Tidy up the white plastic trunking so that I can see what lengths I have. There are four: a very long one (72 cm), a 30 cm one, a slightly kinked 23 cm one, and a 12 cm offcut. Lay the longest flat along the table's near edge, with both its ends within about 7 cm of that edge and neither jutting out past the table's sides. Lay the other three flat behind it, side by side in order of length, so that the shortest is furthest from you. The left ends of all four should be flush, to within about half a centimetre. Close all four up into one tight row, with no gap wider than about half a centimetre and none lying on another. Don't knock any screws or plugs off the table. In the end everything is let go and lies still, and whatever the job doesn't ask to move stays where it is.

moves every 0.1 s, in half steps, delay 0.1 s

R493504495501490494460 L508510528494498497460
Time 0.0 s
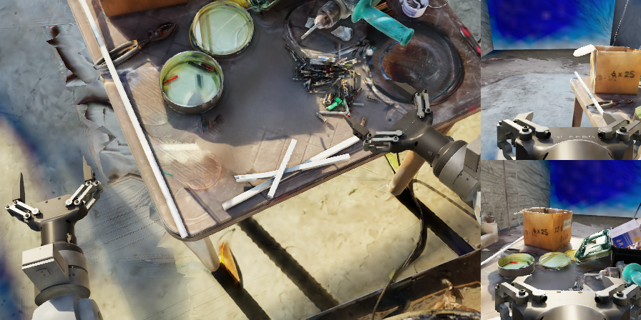C568 R561707366437525574576499565103e620689221 L427709335472526592596499529104e483703184

R485508490502478490460 L516520555486496496460
R487510490502476488460 L522516564487496494460e464514563
R489510492502480488460e551482536 L518516564487496494460e454510562
R487508492502478488469e549482538 L518522566485498496468
R483510489500476490481 L523522572485496494480
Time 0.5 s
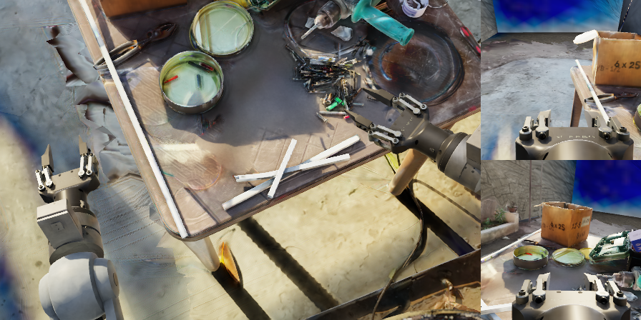C568 R558708364428530562563491577044e628686227 L431714348470538588594499533046e477706196

R490508496499486494494 L515514547490498496493
R490506496501486492500 L515514547490498496500e405488538
R487508490502480490500 L512524554485496496500e348472549
R487508492502478488500 L518524568482498499500
R493506495501486492500 L513514545490498500500
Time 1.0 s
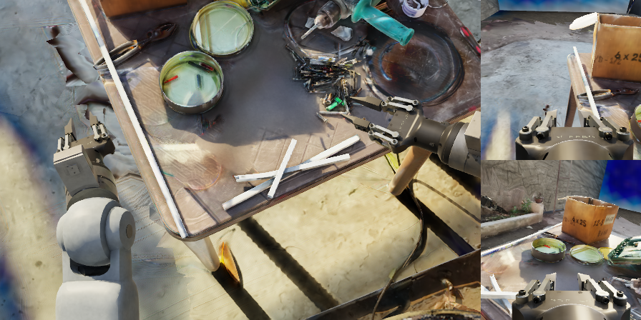C568 R554710362421536550548487587032e636683236 L435718362469549581593498537033e462704212

R491506494501486492500 L513516545490498498500
R487508492502480490500 L516524555485496496500e451468581
R485508492502478490500 L517520570485496496500e454460600
R492506497501486494500 L503514545490496498500
R491508494501486492500 L507520544488496498500
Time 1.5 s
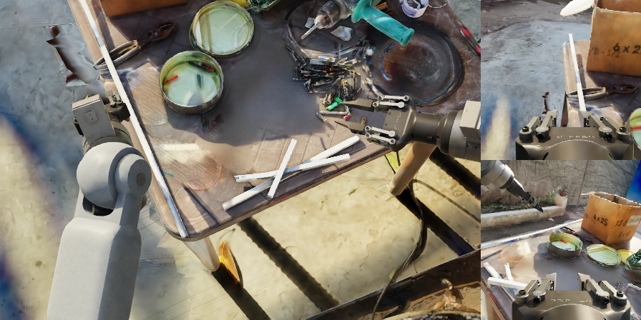C568 R551712360417541538533483593032e641680245 L439723375469559575592499540033e450697231

R487508492502480490500 L516528555485496496500e498470579
R485506492502476488500 L522526568485496496500e499460595
R492506497501486492500 L504518541490496498500
R493506495501486492500 L502536529492498499500
R487510490500478490500 L504558527492498497500
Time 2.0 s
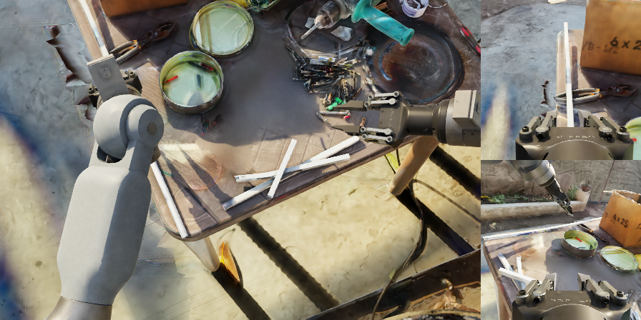C568 R548713358416548525517480596032e645677254 L442728387469567567591500542033e451690248

R487506494502476488500 L509564530492498497500e493470543
R485510492502474486500 L501540516494498499500e477470529
R480514487503468484500 L487510504
R478512488503464482500 L492498501
R480512489503464482500
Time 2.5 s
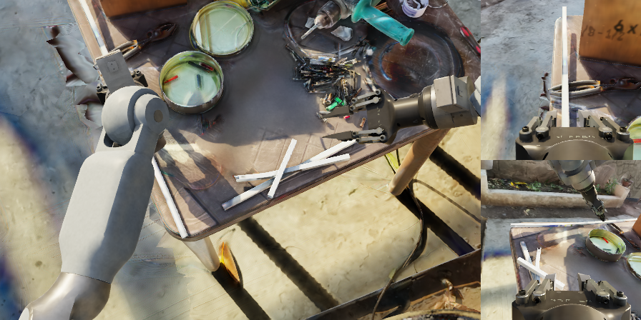C568 R544716354418557504490478597032e647672269 L443737392469570564590500543033e449686254

R480510489505466483500 Le468476507
R480512489503466482500 Le460470510
R480510489503464482500e485468585 L492496501
R479510491503466482500e483466584
R481512489503466482500 L505506497e470474507
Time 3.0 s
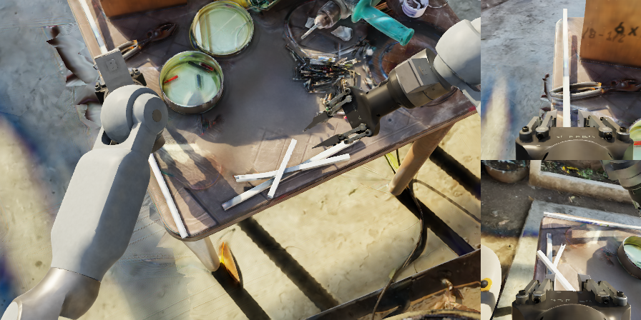C568 R538720350431570481457481588032e643668289 L443737392469570564590500543033e445683255

R480512489503464484500 L500504498e464466510
R475510490503466484500e455490570 L490496500
R475510490503466484500e457482570
R480512489503464482500 L501504496
R477514490503466482500 L501504496e472470510
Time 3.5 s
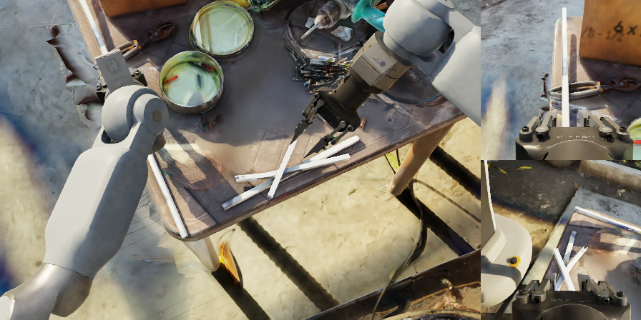C568 R533723345451580464429488569032e633664307 L443737392469570564590500543033e442680256

R477516490503466484500 Le470466511
R481516491503466484500 L493494503
R488510496502478488500e470450552
R492512499503488494500 L502504498
R498518502503492496500 L500504498e483478507
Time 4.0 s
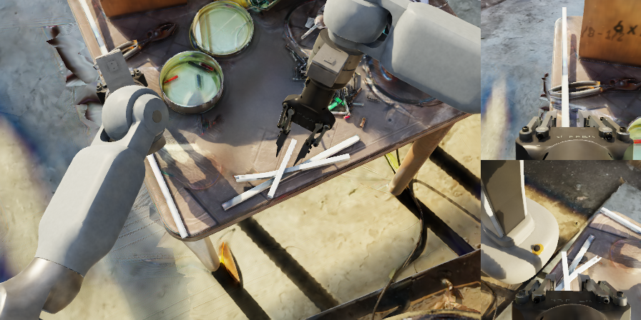C568 R528727342472585455413497549032e622654322 L444737392469570564590500543033e438676258

R494520497501492496500 Le480474509
R494514497501492496500e482474523 L494496501
R496512499501494496500e486464526
R499512504501494494500
R498514502501494496500
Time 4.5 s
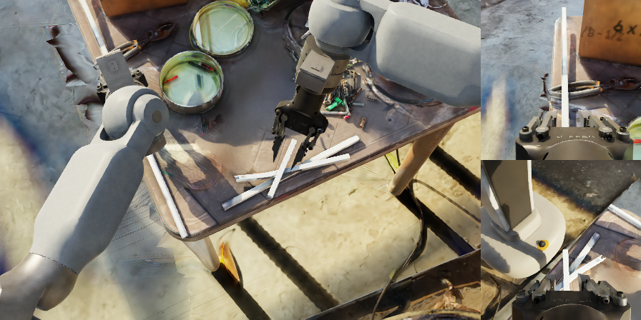C568 R527731342478586454410499543032e619650326 L444737392469570564590500543033e436674259

R496510497 Le489482508
Re496476512 Le489484506
Re496476512
R503498505
hold
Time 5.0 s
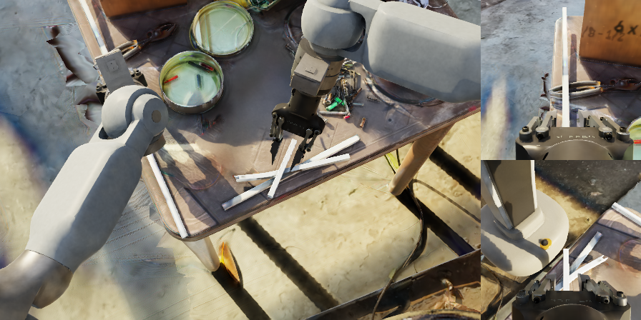C568 R527733341480586454409501541032e617648328 L443737392469570564590500543033e435672259

hold
hold
hold
hold
hold
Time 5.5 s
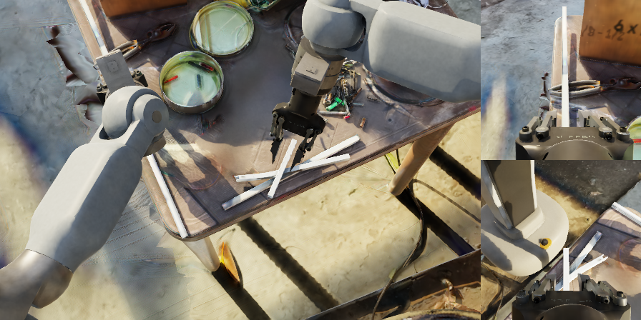C568 R527733341480586454409501541032e617648328 L444737392469570564590500543033e435672259

hold
R498508500 L500510500
R498516500 L498518502
R500520500 L498522502
R500522498e490478513 L502522502
R498520498e490472515 L502522502
R504518503 L502524502
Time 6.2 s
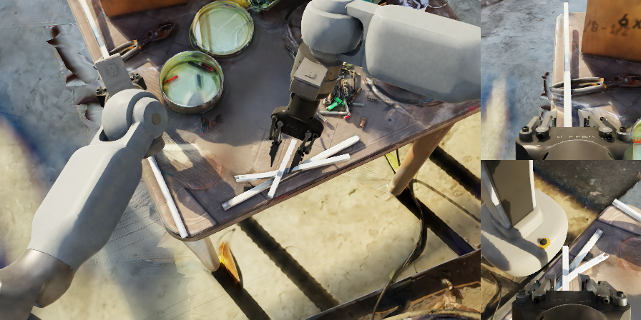C568 R527736341480586454409500541032e616646329 L442741392469570564590500544033e436672260

R502518502 L500516500
R498520500 L502508498
R498514498500498500467e491490509 L504500501502502500467
R498506498500498500467e493488507 L504500501502502500467e494494501
R500500500500500498479 L502502498500502500478e495492503
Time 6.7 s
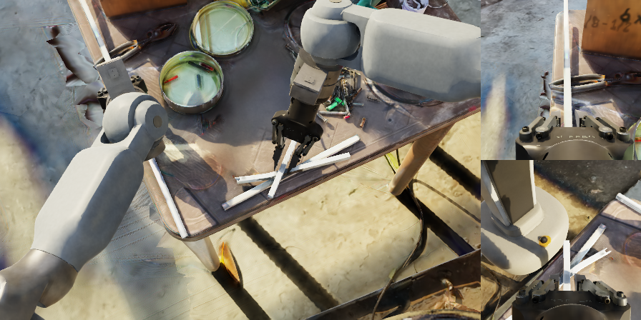C568 R527740341480586454409500540015e615645330 L442743392469570565590500543017e436672260

R498500500500500500491 L502502500500500500489
R498500498500500500491 L502502500500500500489
R498500498500500500491 L502502500500500500489
R490470496500504500491 L500478498
R485438496500506500491 L500456498
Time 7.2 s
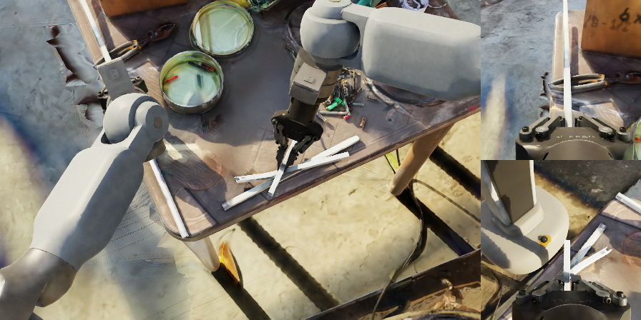C568 R527739341480586454409501541009e615643331 L443743392469570564590500543012e436671260

R459446493500518502491 L498438502500502500490
R437472488500530500491 L497434504
R456492485500520500491e497486506 L498456502
R452500484500520502491e493490505 L494464497496504497490
R441506489500532500491 L490462488492508497490
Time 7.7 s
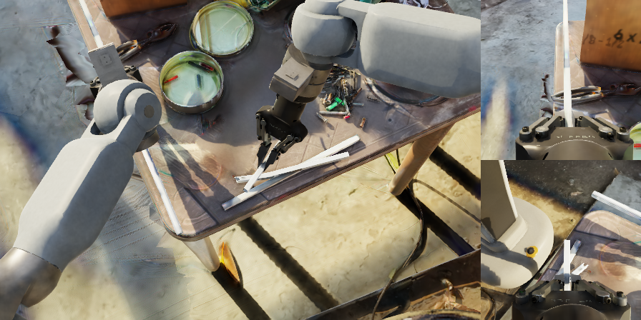C568 R516731340472586458418501557009e616641331 L442733391470571564591501542012e432668259

R456504485500520500491 L482460497e468462499
R454504481500520500491 L496480501e479468505
R437506486500532500491 L504496503
R452504480498520502491 L500496502
R454504481500518502491 L498494502
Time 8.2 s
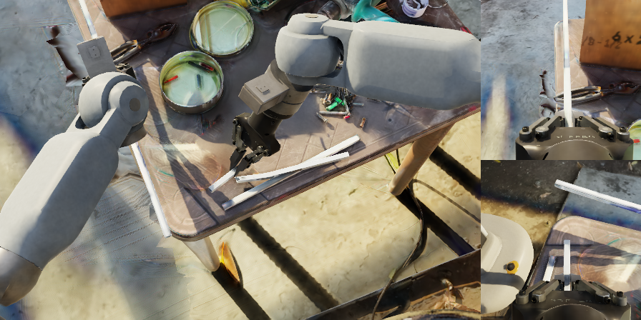C568 R503733337463587466434501575009e613643332 L441728390473573563592501539012e427663259

R441508489500530500491 L498496502
R452504480498520502491 L500496502e491478507
R460510484500518502491 Le489476508
R459516491500522500492 L496496501
R457516479498518500492
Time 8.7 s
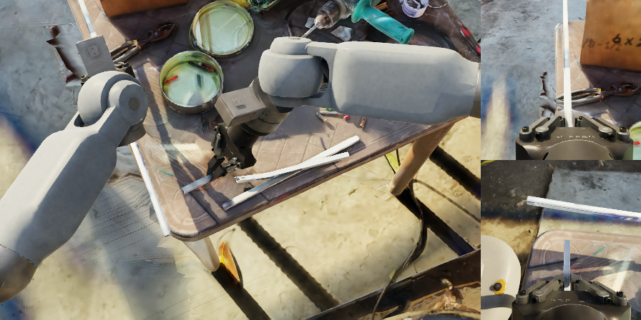C568 R492735335456587475451500587009e611648331 L441727390473573563592501539012e426660260

R473510490500512500492
R487514494
R492520497500502502492 Le493480507
R492522497500502500492 Le493480507
R496520499500504500492e493496505
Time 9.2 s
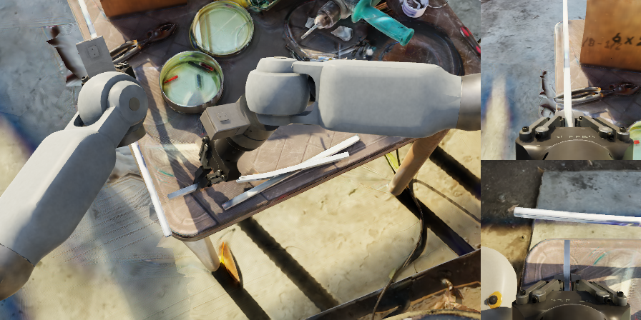C568 R487739333454586478458500591009e607652331 L441728390473573563592500539012e426659260

R496516499e493492507
R500516502
R495514503500502500492
R494514499
R498510498 Le495486505
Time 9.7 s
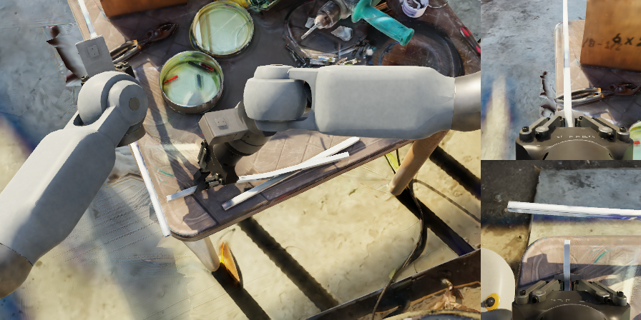C568 R486743333454586479459500591009e606652331 L441728390473573563592501539012e425658261

Le495488503
hold
hold
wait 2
R500502502504500488492
R500502502510500477492
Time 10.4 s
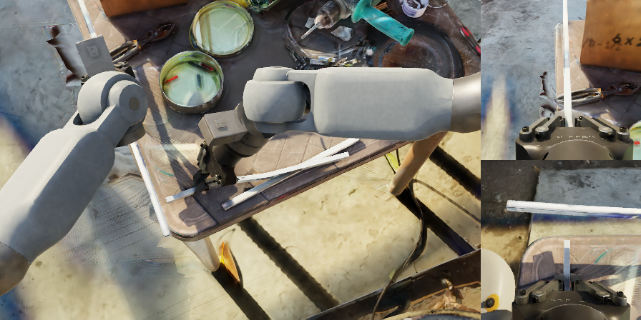C568 R486744333455587480460501592009e605653331 L441728390473573563592501539012e425657261

R496502501506498485492
R494504501
R503508505500500500514e495486507
R502502500500500500506e497486508
hold
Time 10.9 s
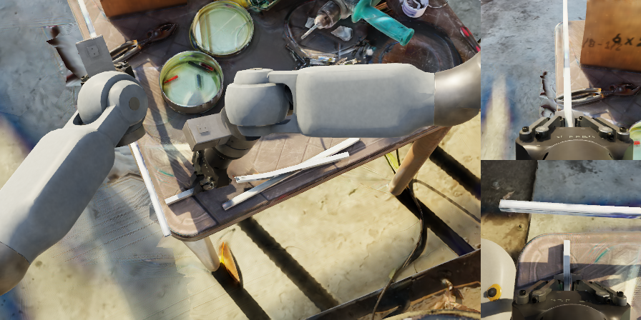C568 R485746333462591482460501591013e600650334 L441728390473573563592501539012e425656261

R504502503
R504502503
R504502503
R508468503
R512434504
R527430508501502504517
R545448511499504508517
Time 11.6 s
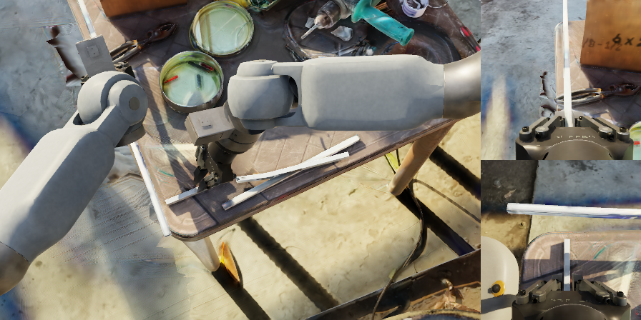C568 R488739334463591483460501592016e603646334 L441728390473573563592501539012e425656261

R563466510497506508513e573458485
R536476506e541462494
R537486508499502504500
R551488508499502506500
R572492516499506506500
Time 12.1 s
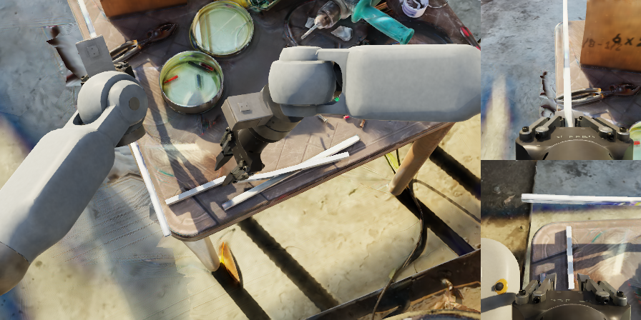C568 R500733337458589483464500593031e616639331 L441728390473573563592501539012e425656261

R546494505
R544494505497502504500
R553490508497504506500e549474473
R572494518497506506500
R545492509499504506500
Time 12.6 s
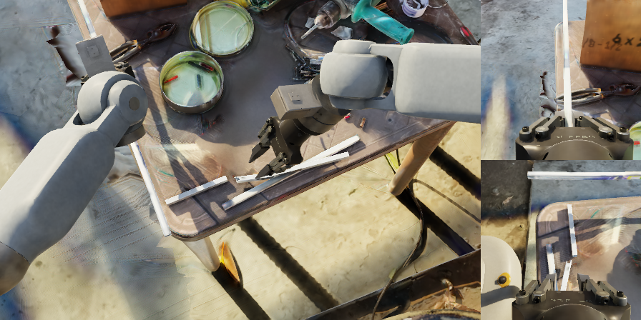C568 R516732340454588484468501595031e630634324 L441728390473573563592501539012e425656261

R545492509499504506500
R553492508499504506500
R565496514497506504500
R545496509
R533506507499502504500
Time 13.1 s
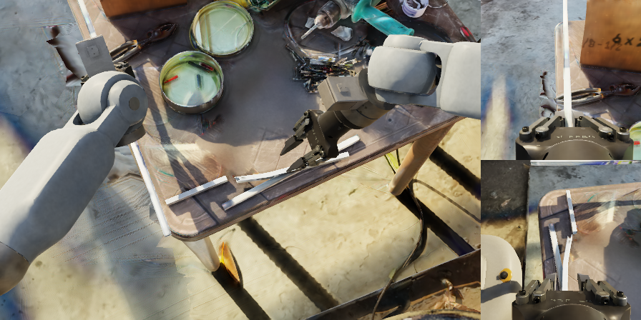C568 R530732343451586485471501596031e640630317 L441728390473573563592501539012e425656261

R525512506
R525516506500502502500
R517510507
R515508506500502502500
R511506506
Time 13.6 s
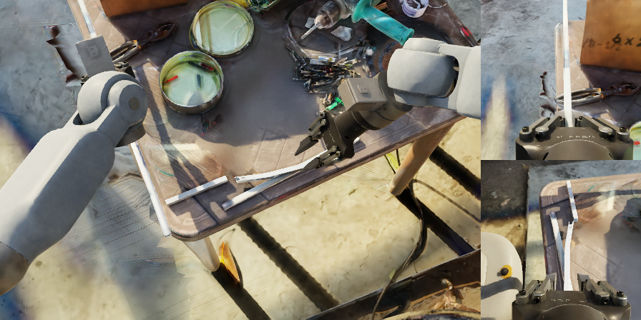C568 R536735344449585485472501596031e643629314 L441728390473573563592501539012e425656261

R511506506500502502500
R509506506
R510506504
R506502503500502502500
R504500503
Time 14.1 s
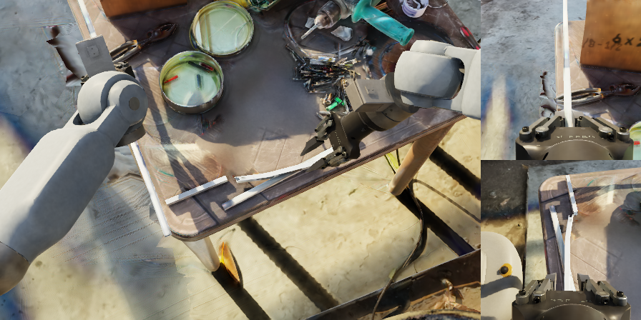C568 R539737345448584485473501596031e644629313 L441728390473573563592501539012e425656261

hold
R498496502
R498496502
R498496502
R498496502
R498498502
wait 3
R500508502500500500485
R500516502500498500485
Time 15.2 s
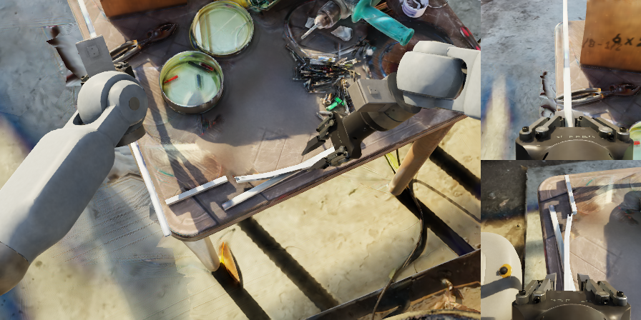C568 R539737345448584485474501597030e644629312 L441728390473573563592501539012e425656261

R498522500500498500489
R500524498
R502526498
R500526498
R500516498500498500483
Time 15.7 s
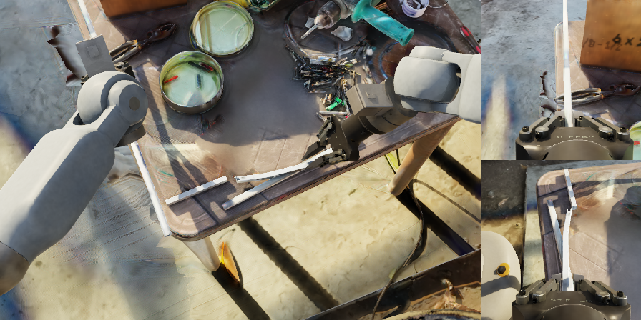C568 R539742346447584485474500596017e643631314 L441728390473573563592501539012e425656261

R500506498500498500483
R500502498500500500490
R501502496498500498492
R500502498498500498492
R500502498500498500492
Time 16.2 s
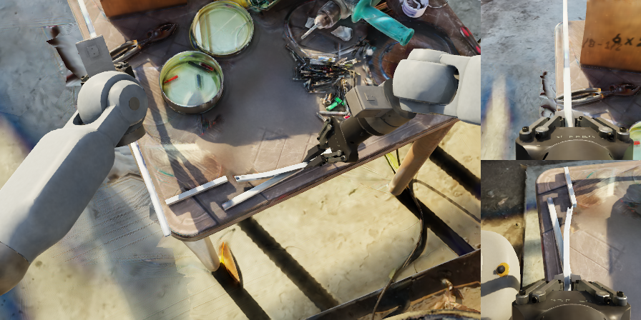C568 R539743346447584485474501596009e643631314 L441728390473573563592501539012e425656261

R494472497
R489442494
R459444493502494500492
R435468488502488498492
R426482480500486498492
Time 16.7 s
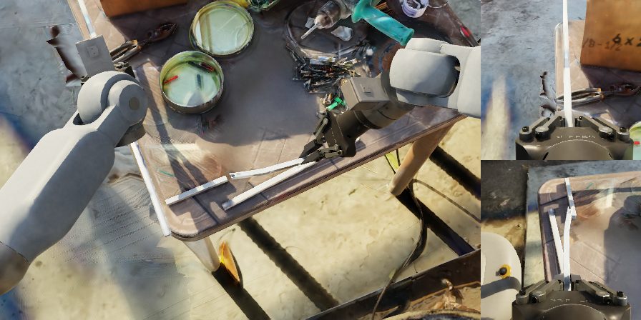C568 R535736345449584484471501596009e642630315 L441728390473573563592501539012e425656261

R426488484500486498492
R428496484502488498492e452532535
R425498486502488498492e448534532
R432506483500488498492
R439510488500490498492
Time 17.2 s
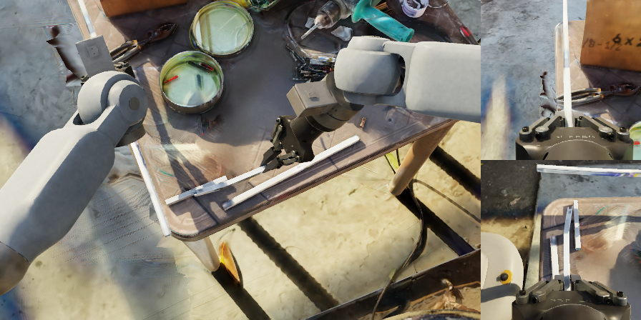C568 R516735340453586479460500592009e631636324 L441728390473573563592501539012e425656261

R453512492500492498492
R464510496500494498492
R480516499
R490520500
R496522499
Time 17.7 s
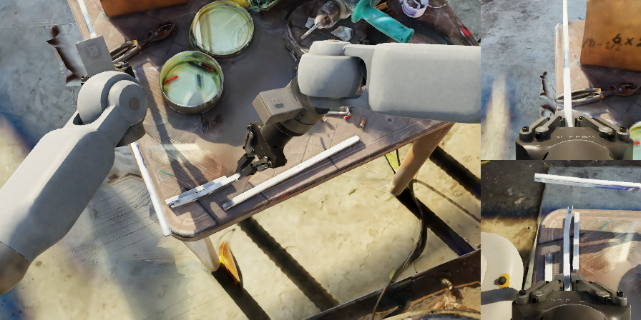C568 R507738338455586477455501589009e621640329 L441728390473573563592501539012e425656261

R496518499
R496514501
R496514501500498500492
R494514499
R496514499
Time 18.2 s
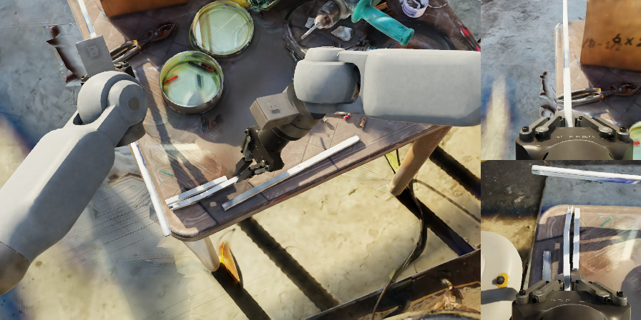C568 R506742338455586476455501589009e619642329 L441728390473573563592501539012e425656261

R498508500
hold
hold
hold
R497500504
R494500509
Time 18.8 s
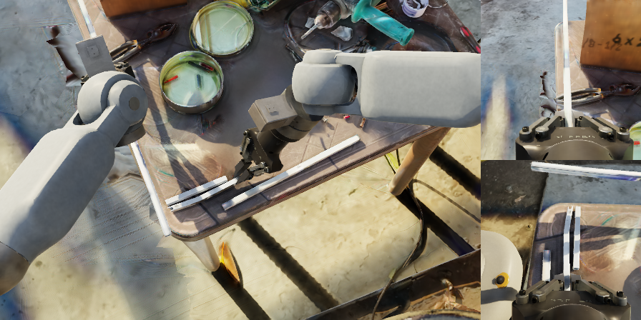C568 R505744338455586476454501589009e618643329 L441728390473573563592501539012e425656261

R497504508
R499506504
R502504502500500502514
R502504500500500500506
hold
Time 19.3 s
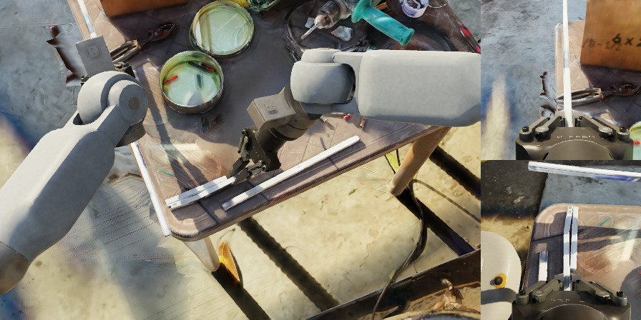C568 R505744339455586476454501589013e618643330 L441728390473573563592501539012e425656261

hold
hold
hold
R504470501
R508442501
R529440507500500502517
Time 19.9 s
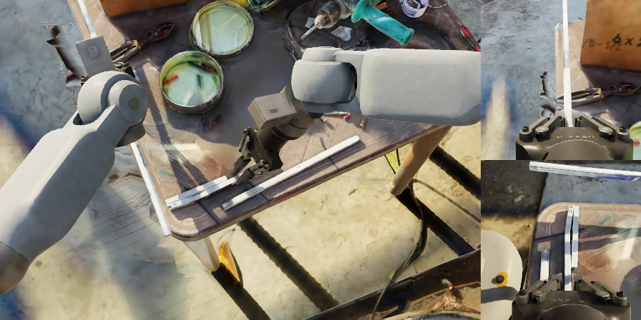C568 R506741339456586476454501589015e619642329 L441728390473573563592501539012e425656261

R553458508500498502517
R562474508500498500512
R562486508
R562498506
R562504506
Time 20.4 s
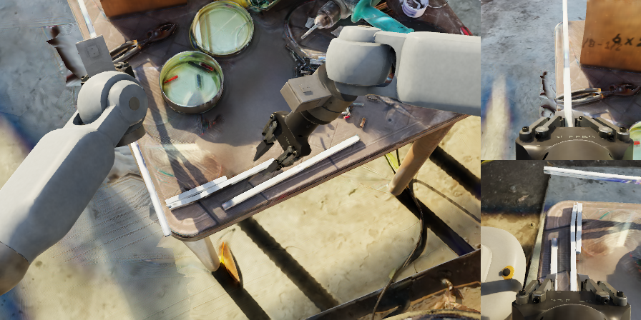C568 R518733342455586476453500588031e629635325 L441728390473573563592501539012e425656261

R542502501500498500500
R531512499
R524520500
R524522502
R518518503
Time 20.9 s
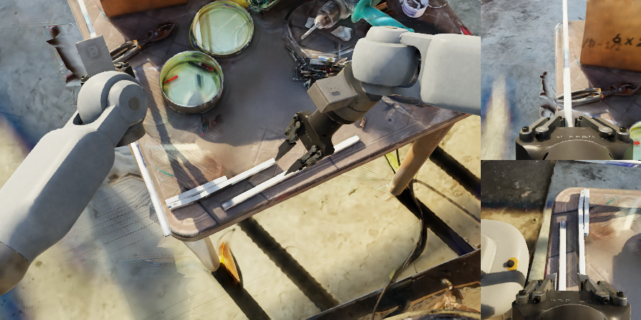C568 R528736342455586476452500588031e634634321 L441728390473573563592501539012e425656261

R514514502e503512494
R514514502498500498500
R514510502
R510510502
R510510500
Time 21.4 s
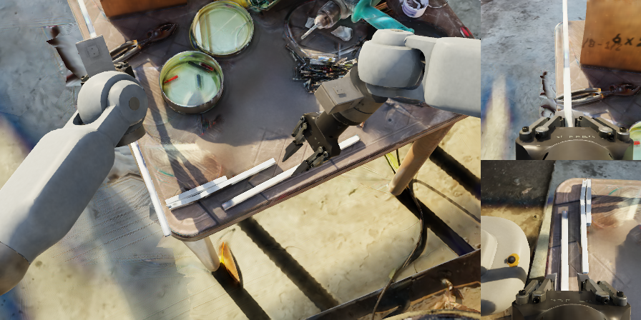C568 R531739343456586475453501588031e635635320 L441728390473573563592501539012e425656261

R508508501
R506504501
hold
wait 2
R502508500
R502514500
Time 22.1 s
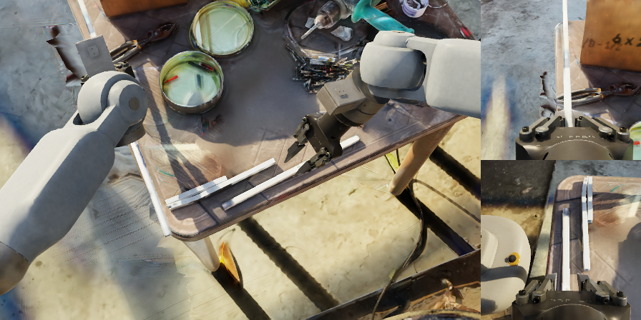C568 R532740343456586475452501588031e635635320 L441728390473573563592501539012e425656261

R500518500
R498518498
R498518498
R500518498
R498512500500498500469
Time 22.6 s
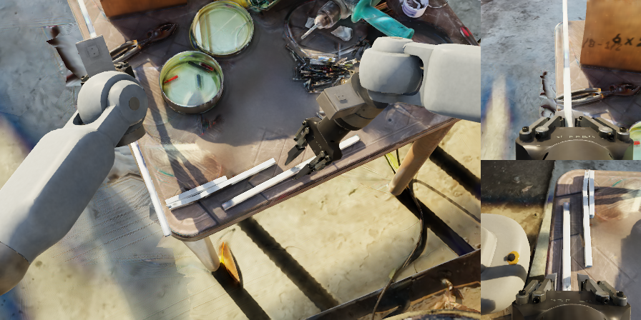C568 R532744343456586475453501588031e635637320 L441728390473573563592501539012e425656261

R498504500500498500469
R498500500500500500480
R498500498500500500489
R498500498500500500489
R500500500500500500489
R494468497
R488438496
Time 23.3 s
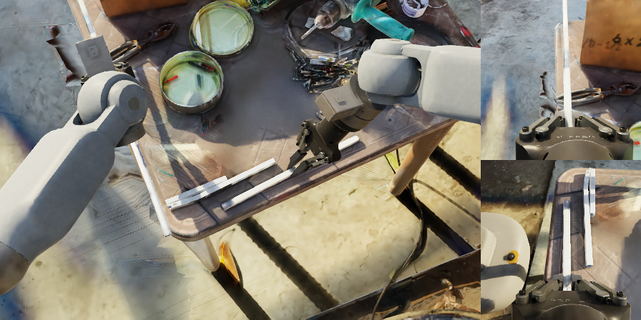C568 R532745343456587475452501588011e634637321 L441728390473573563592501539012e425656261

R459442489502502502490
R436466480502504502490
R426480468500504502490
R427492474e469530515
R439504478500502502490e469532515
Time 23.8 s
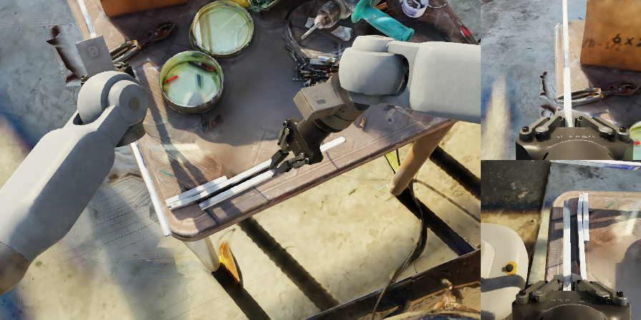C568 R521736339456587477455500589011e632637322 L441728390473573563592501539012e425656261

R451512480
R462508486500502500490
R475514490
R487520494
R494522497
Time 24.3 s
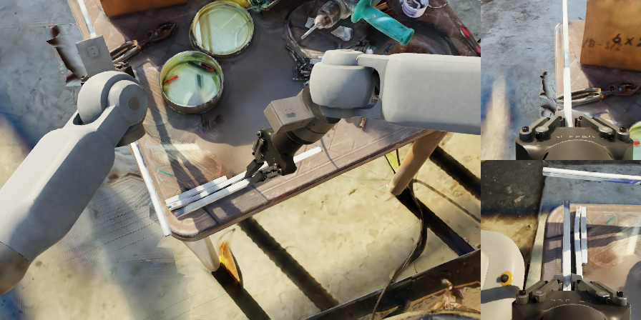C568 R511739335455586478456500590011e626642325 L441728390473573563592501539012e425656261

R496518499
R496516499
R494514499500502500490
R494516499
R496514497
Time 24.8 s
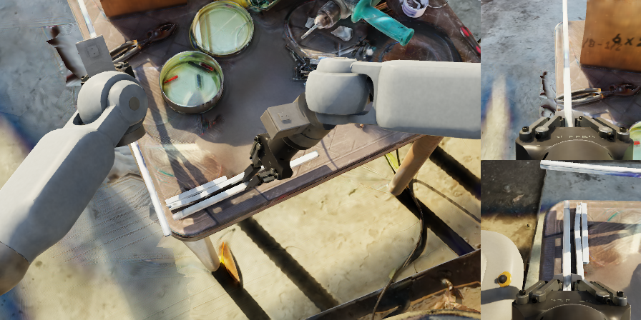C568 R510743335455587478457500590011e624644325 L441728390473573563592501539012e425656261

R498508500
R498504500
hold
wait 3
R502502500
R504506503
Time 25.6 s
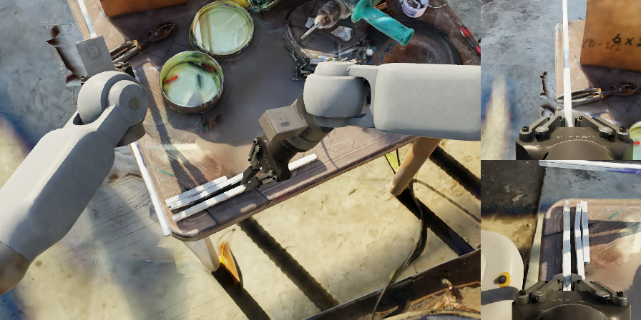C568 R509744335455586478457500590011e624645326 L441728390473573563592501539012e425656261

R504506503500500500514
R504502503500500500506
hold
hold
hold
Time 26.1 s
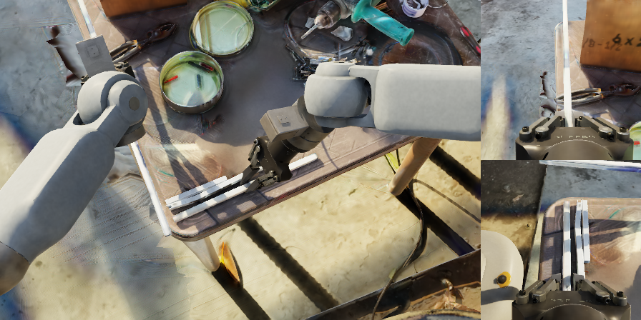C568 R510745335455586478457500590017e624645325 L441728390473573563592501539012e424656260

hold
R504474501 L503498470500502500490
R504450501 L505494440500504500490
R498442502 L508496434500506500490
R518450499499502504500 L520494438502508498490
R543456497497506504500 L519494432502508498490
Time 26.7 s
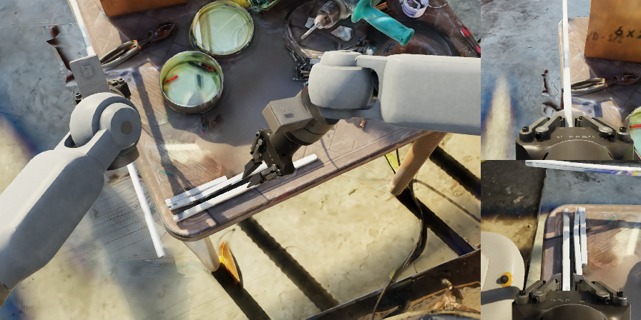C568 R511737335454586478457500591017e627641325 L440726380474572564593501537012e419656253

R557458497497508504500 L512496425502508500490
R531468495 L514496452
R539482496499504506500 L516496452
R556488495499506508500 L514492439502506500490
R577494498499510506500 L508494426502508500490
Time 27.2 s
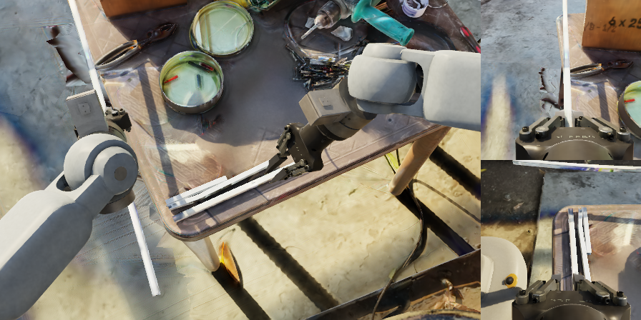C568 R523730335450584480462500593017e638635317 L442725365477572566594500533012e412655240

R546494493499506504500 L512496451
R545494495497506504500 L516494452502506500490
R556492493497506508500 L514492439502506500490
R577494498497510506500 L512496425500506500490e484498433
R549498496497506504500 L516496452e493504456
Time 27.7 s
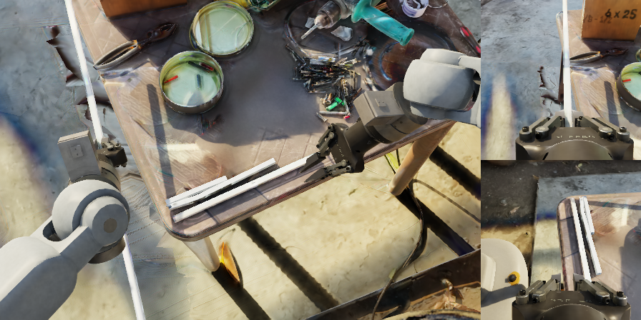C568 R538728335444581482468499595017e650628306 L443724349479571568596500529012e406653227

R545496497499506504500 L525494455502510500490
R558492495499508508500 L534490449502514500490
R577494498497510506500 L541494436500516500490
R549498498497506504500 L533494459502512500490
R549498500497506504500 L543496474500514500490
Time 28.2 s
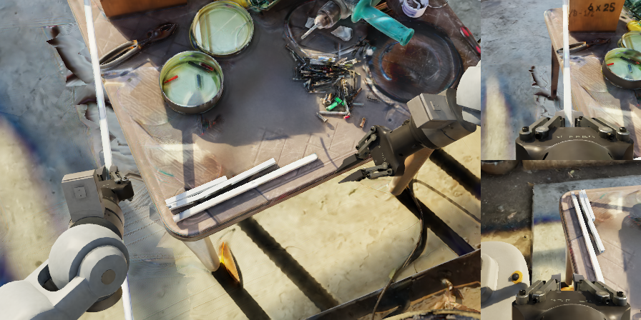C568 R553727334439578485474499597017e657620295 L449722337485570570598501520012e404651216

R559494495497508506500 L561494483500522498490
R581496499497510504500 L572492481502526500490e502506488
R551498498499506504500 L545494487502516500490e504508490
R551498500499508504500 L551496496500516498490
R559494497497508506500 L562494508500520500490
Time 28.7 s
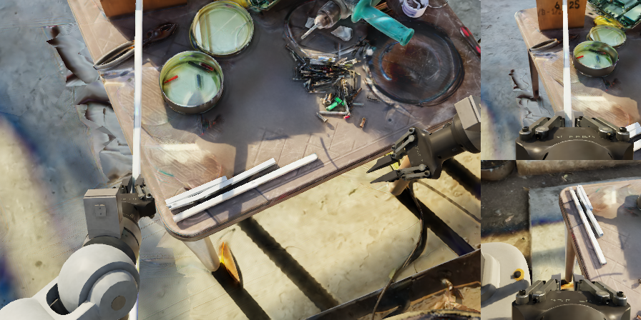C568 R566725334435575487479499598017e661613287 L462721333497569572600500504012e404651213

R579496500497510506500 L577492512502524500490
R551498500497508504500e502472488 L549494508502516500490
R553498500498508502500e500472490 L547496508500516500490
R561492500499508506500 L561496512500522500490
R581496501497510506500 L574494516502526500490
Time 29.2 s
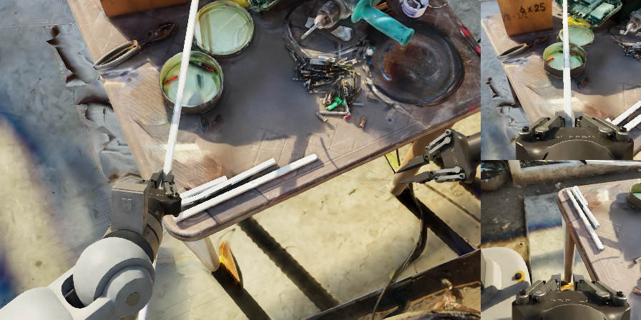C568 R580723333430571490486499599017e662607281 L477720335510569572599500486012e405653219

R555500499498506502500 L543498511500516502490
R553498500500506502500 L545498509500516502490e502488541
R561494498499508506500 L561498514500520500490e504484551
R581498499497510506500 L574496516500524500490
R555498501497506504500 L543500511500516502490
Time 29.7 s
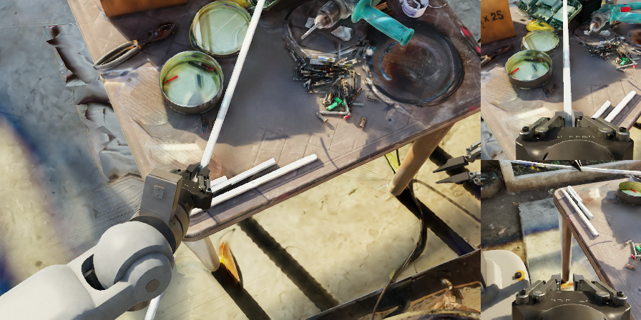C568 R596722333426567494492500600017e662603278 L493719338523569569595500468012e406651229

R524502502 L543500513500516502490
L558502515500520502490e511480556
L574498520500524502490e515472571
L543500513500516502490
L540500514500516502490
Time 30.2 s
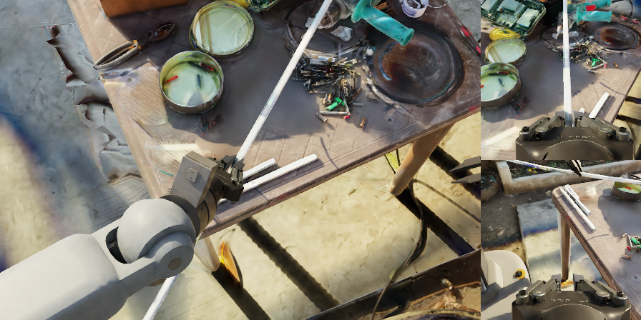C568 R601722333425566495494500600017e662602278 L508718341534569564588500452012e409648242

L556506515498520502490
L572500519500524502490e527466573
L540502514500516502490e516458555
Re504508490 L538502516500516502490
Re504508488 L554506519497520504490
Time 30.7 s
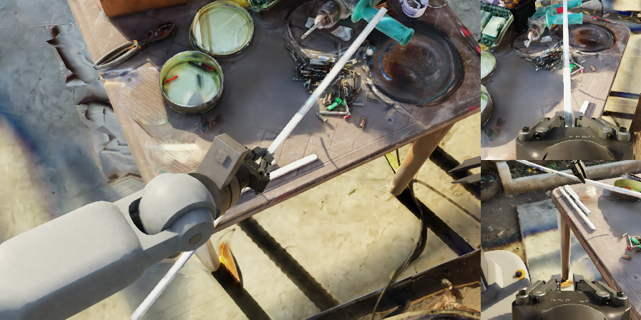C568 R601722333425566495494501600017e662602278 L521719344544570556578500438012e414643255

L570504521499524504490e541468571
L538502518502514502490e528462551
L536504518500514502490
L556506517497520504490
L572500521499524504490
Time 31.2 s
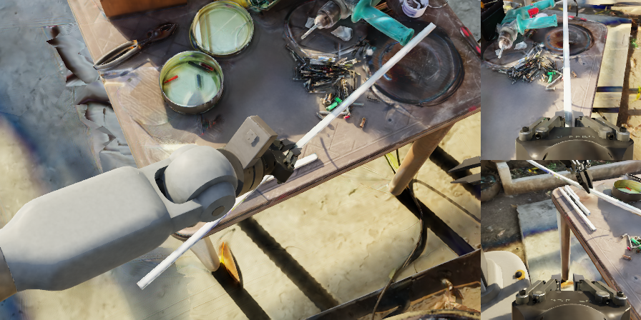C568 R600722333425566495494500600017e663603277 L536720347552572547566500425012e422637267

L538502518500514502490e536468542
L533512519500514502490e540470541
L549520520499520504490
Re504508488 L567518523499522504490
Re504508488 L549534522500518502490
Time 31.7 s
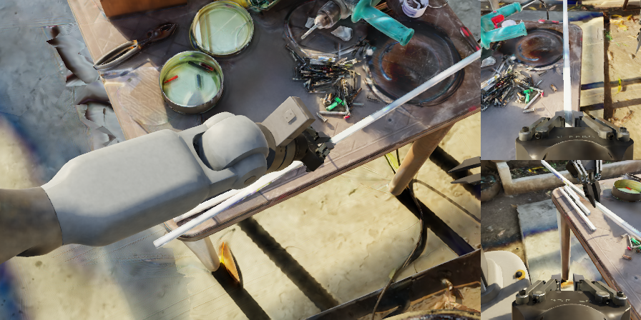C568 R601722333425566495494501600017e663604276 L551722350559573535551500414012e434633279

R499498504 L535550522500514502490
L514540512
L507534507
L505538505
L506546499500502500490e513542496
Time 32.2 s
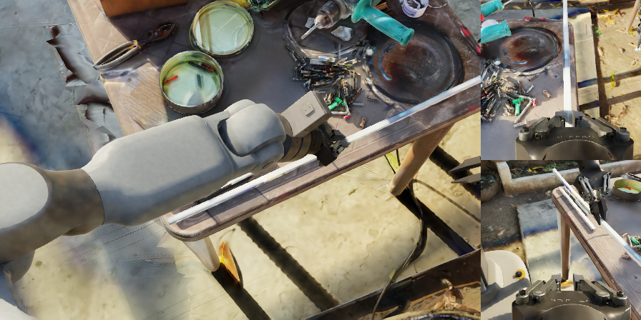C568 R601722333425566495494501600017e663604275 L558730353560574530544501410012e443636285

L504526501e505534495
L502518502
Re504506488 L499518504
Re504508488 L502522500
L502520498
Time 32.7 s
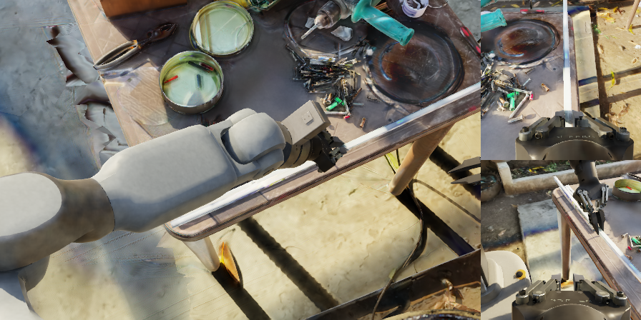C568 R600722333425566495494501600017e663605275 L558737353561574530544501410012e445642284

L502516500e503526492
L500516500e501528492
L500516500
L500514502
L500506502
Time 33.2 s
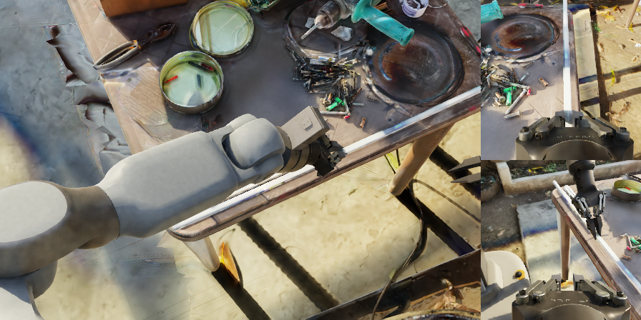C568 R601722333425566495494500600017e664606274 L558741353561574530544500410012e446646283

hold
hold
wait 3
L504510501
L508518503
L503520507
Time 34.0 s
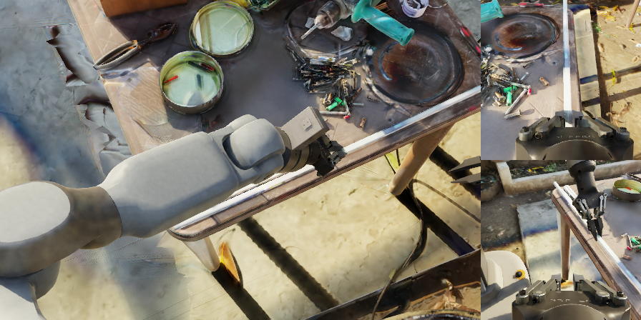C568 R601722333425566495494501600017e664606274 L559743353561573530543501410012e446647283

L498514512
L496508510
L496504510e503518494
L496502512e501518494
L494500509
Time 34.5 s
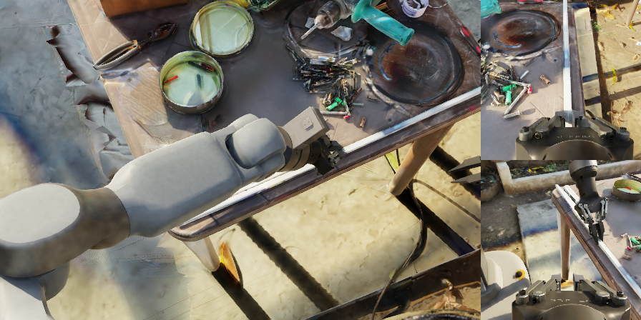C568 R601722333425566495494501600017e664606274 L559745355561574530543501410012e448650283

L492500511
L492500513
L492500513
L495498507
L497498504e501508496
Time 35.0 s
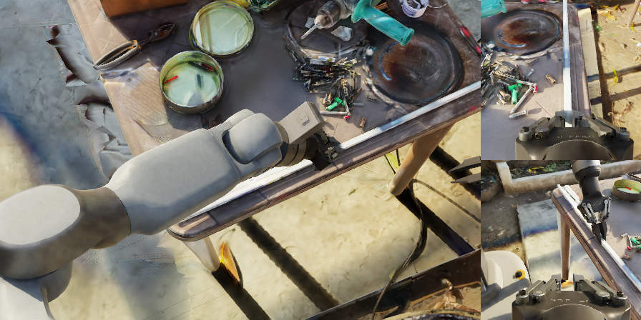C568 R601722333425566495494501600017e664606274 L558745357561573530543500410012e448651283

L497498504e501508496
hold
hold
hold
hold
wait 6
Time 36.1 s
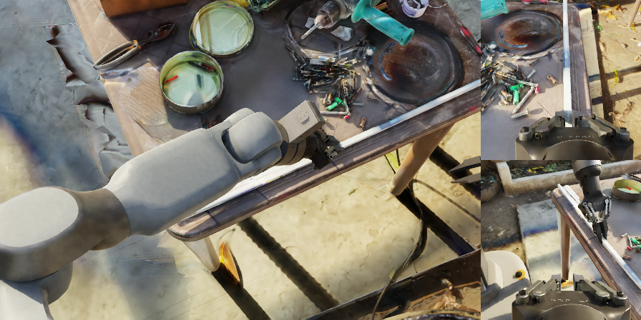C568 R601722333425566495494501600017e664606274 L558745357561574530544501410012e448651282

L500502500
L500502500498502502514
L500502500498502502511
L502500502500500500509
hold
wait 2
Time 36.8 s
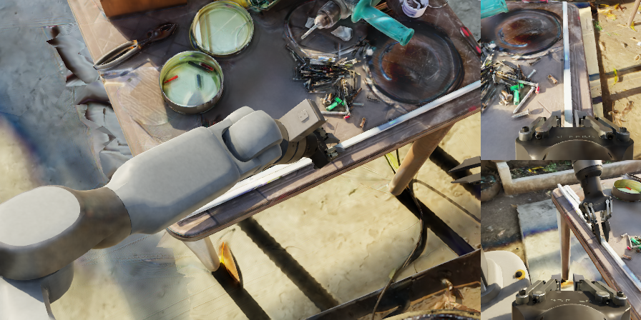C568 R601722333425566495494501600017e664606274 L558745358561574529543500410021e448651282

hold
L500470500
L498440500
L494408501
L489396494
L476394486
L469398481
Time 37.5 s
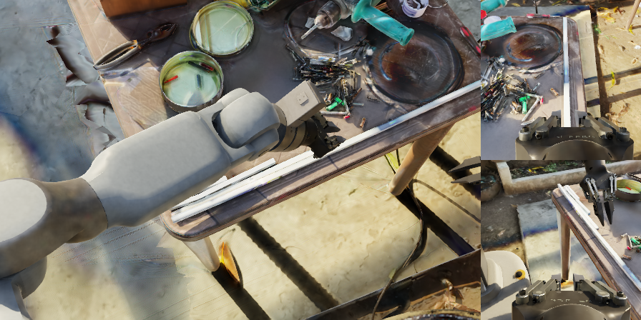C568 R601722333425566495494501600017e664606274 L555728357560574529544500410021e442642282

L461402480
L463402478
L482440487
L499478494e494474499
L505500495e501484504
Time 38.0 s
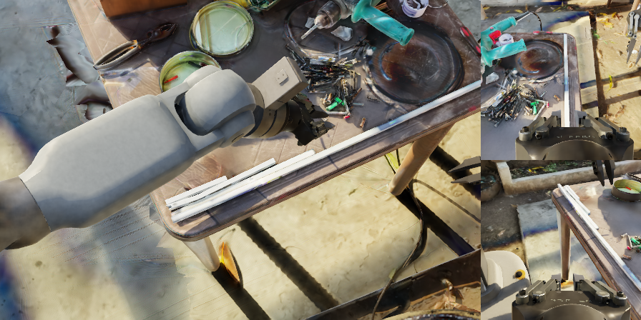C568 R601722333425566495494501600017e664606274 L547708353561574529544500410021e431631277

hold
hold
hold
hold
hold
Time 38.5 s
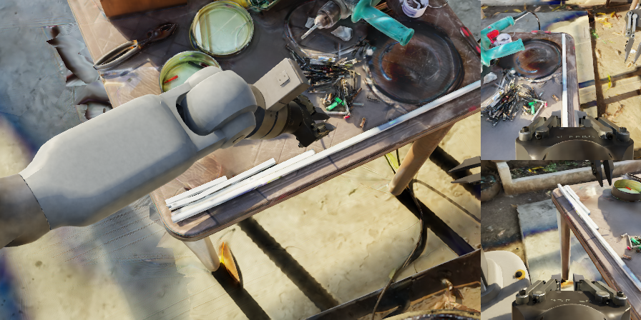C568 R601722333425566495494501600017e664606274 L547709353561574529543500410021e431630278

hold
hold
hold
hold
hold
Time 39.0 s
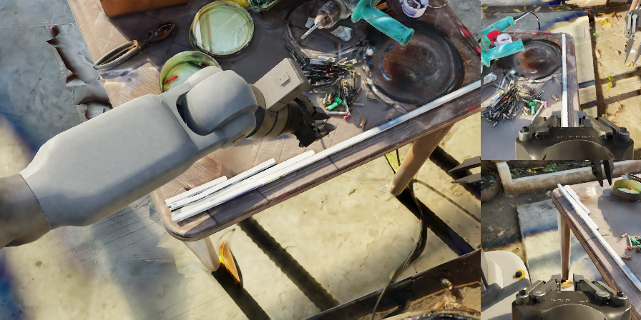C568 R601722333425566495494501600017e664606274 L547708353561574529543500410021e431630278

hold
hold
hold
hold
hold
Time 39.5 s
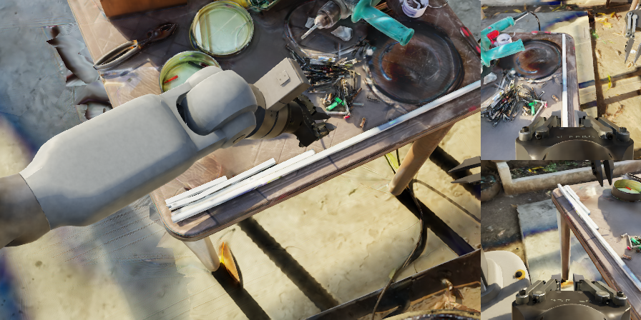C568 R601722333425566495494501600017e664606274 L547708353561574529543500410021e431630278

done
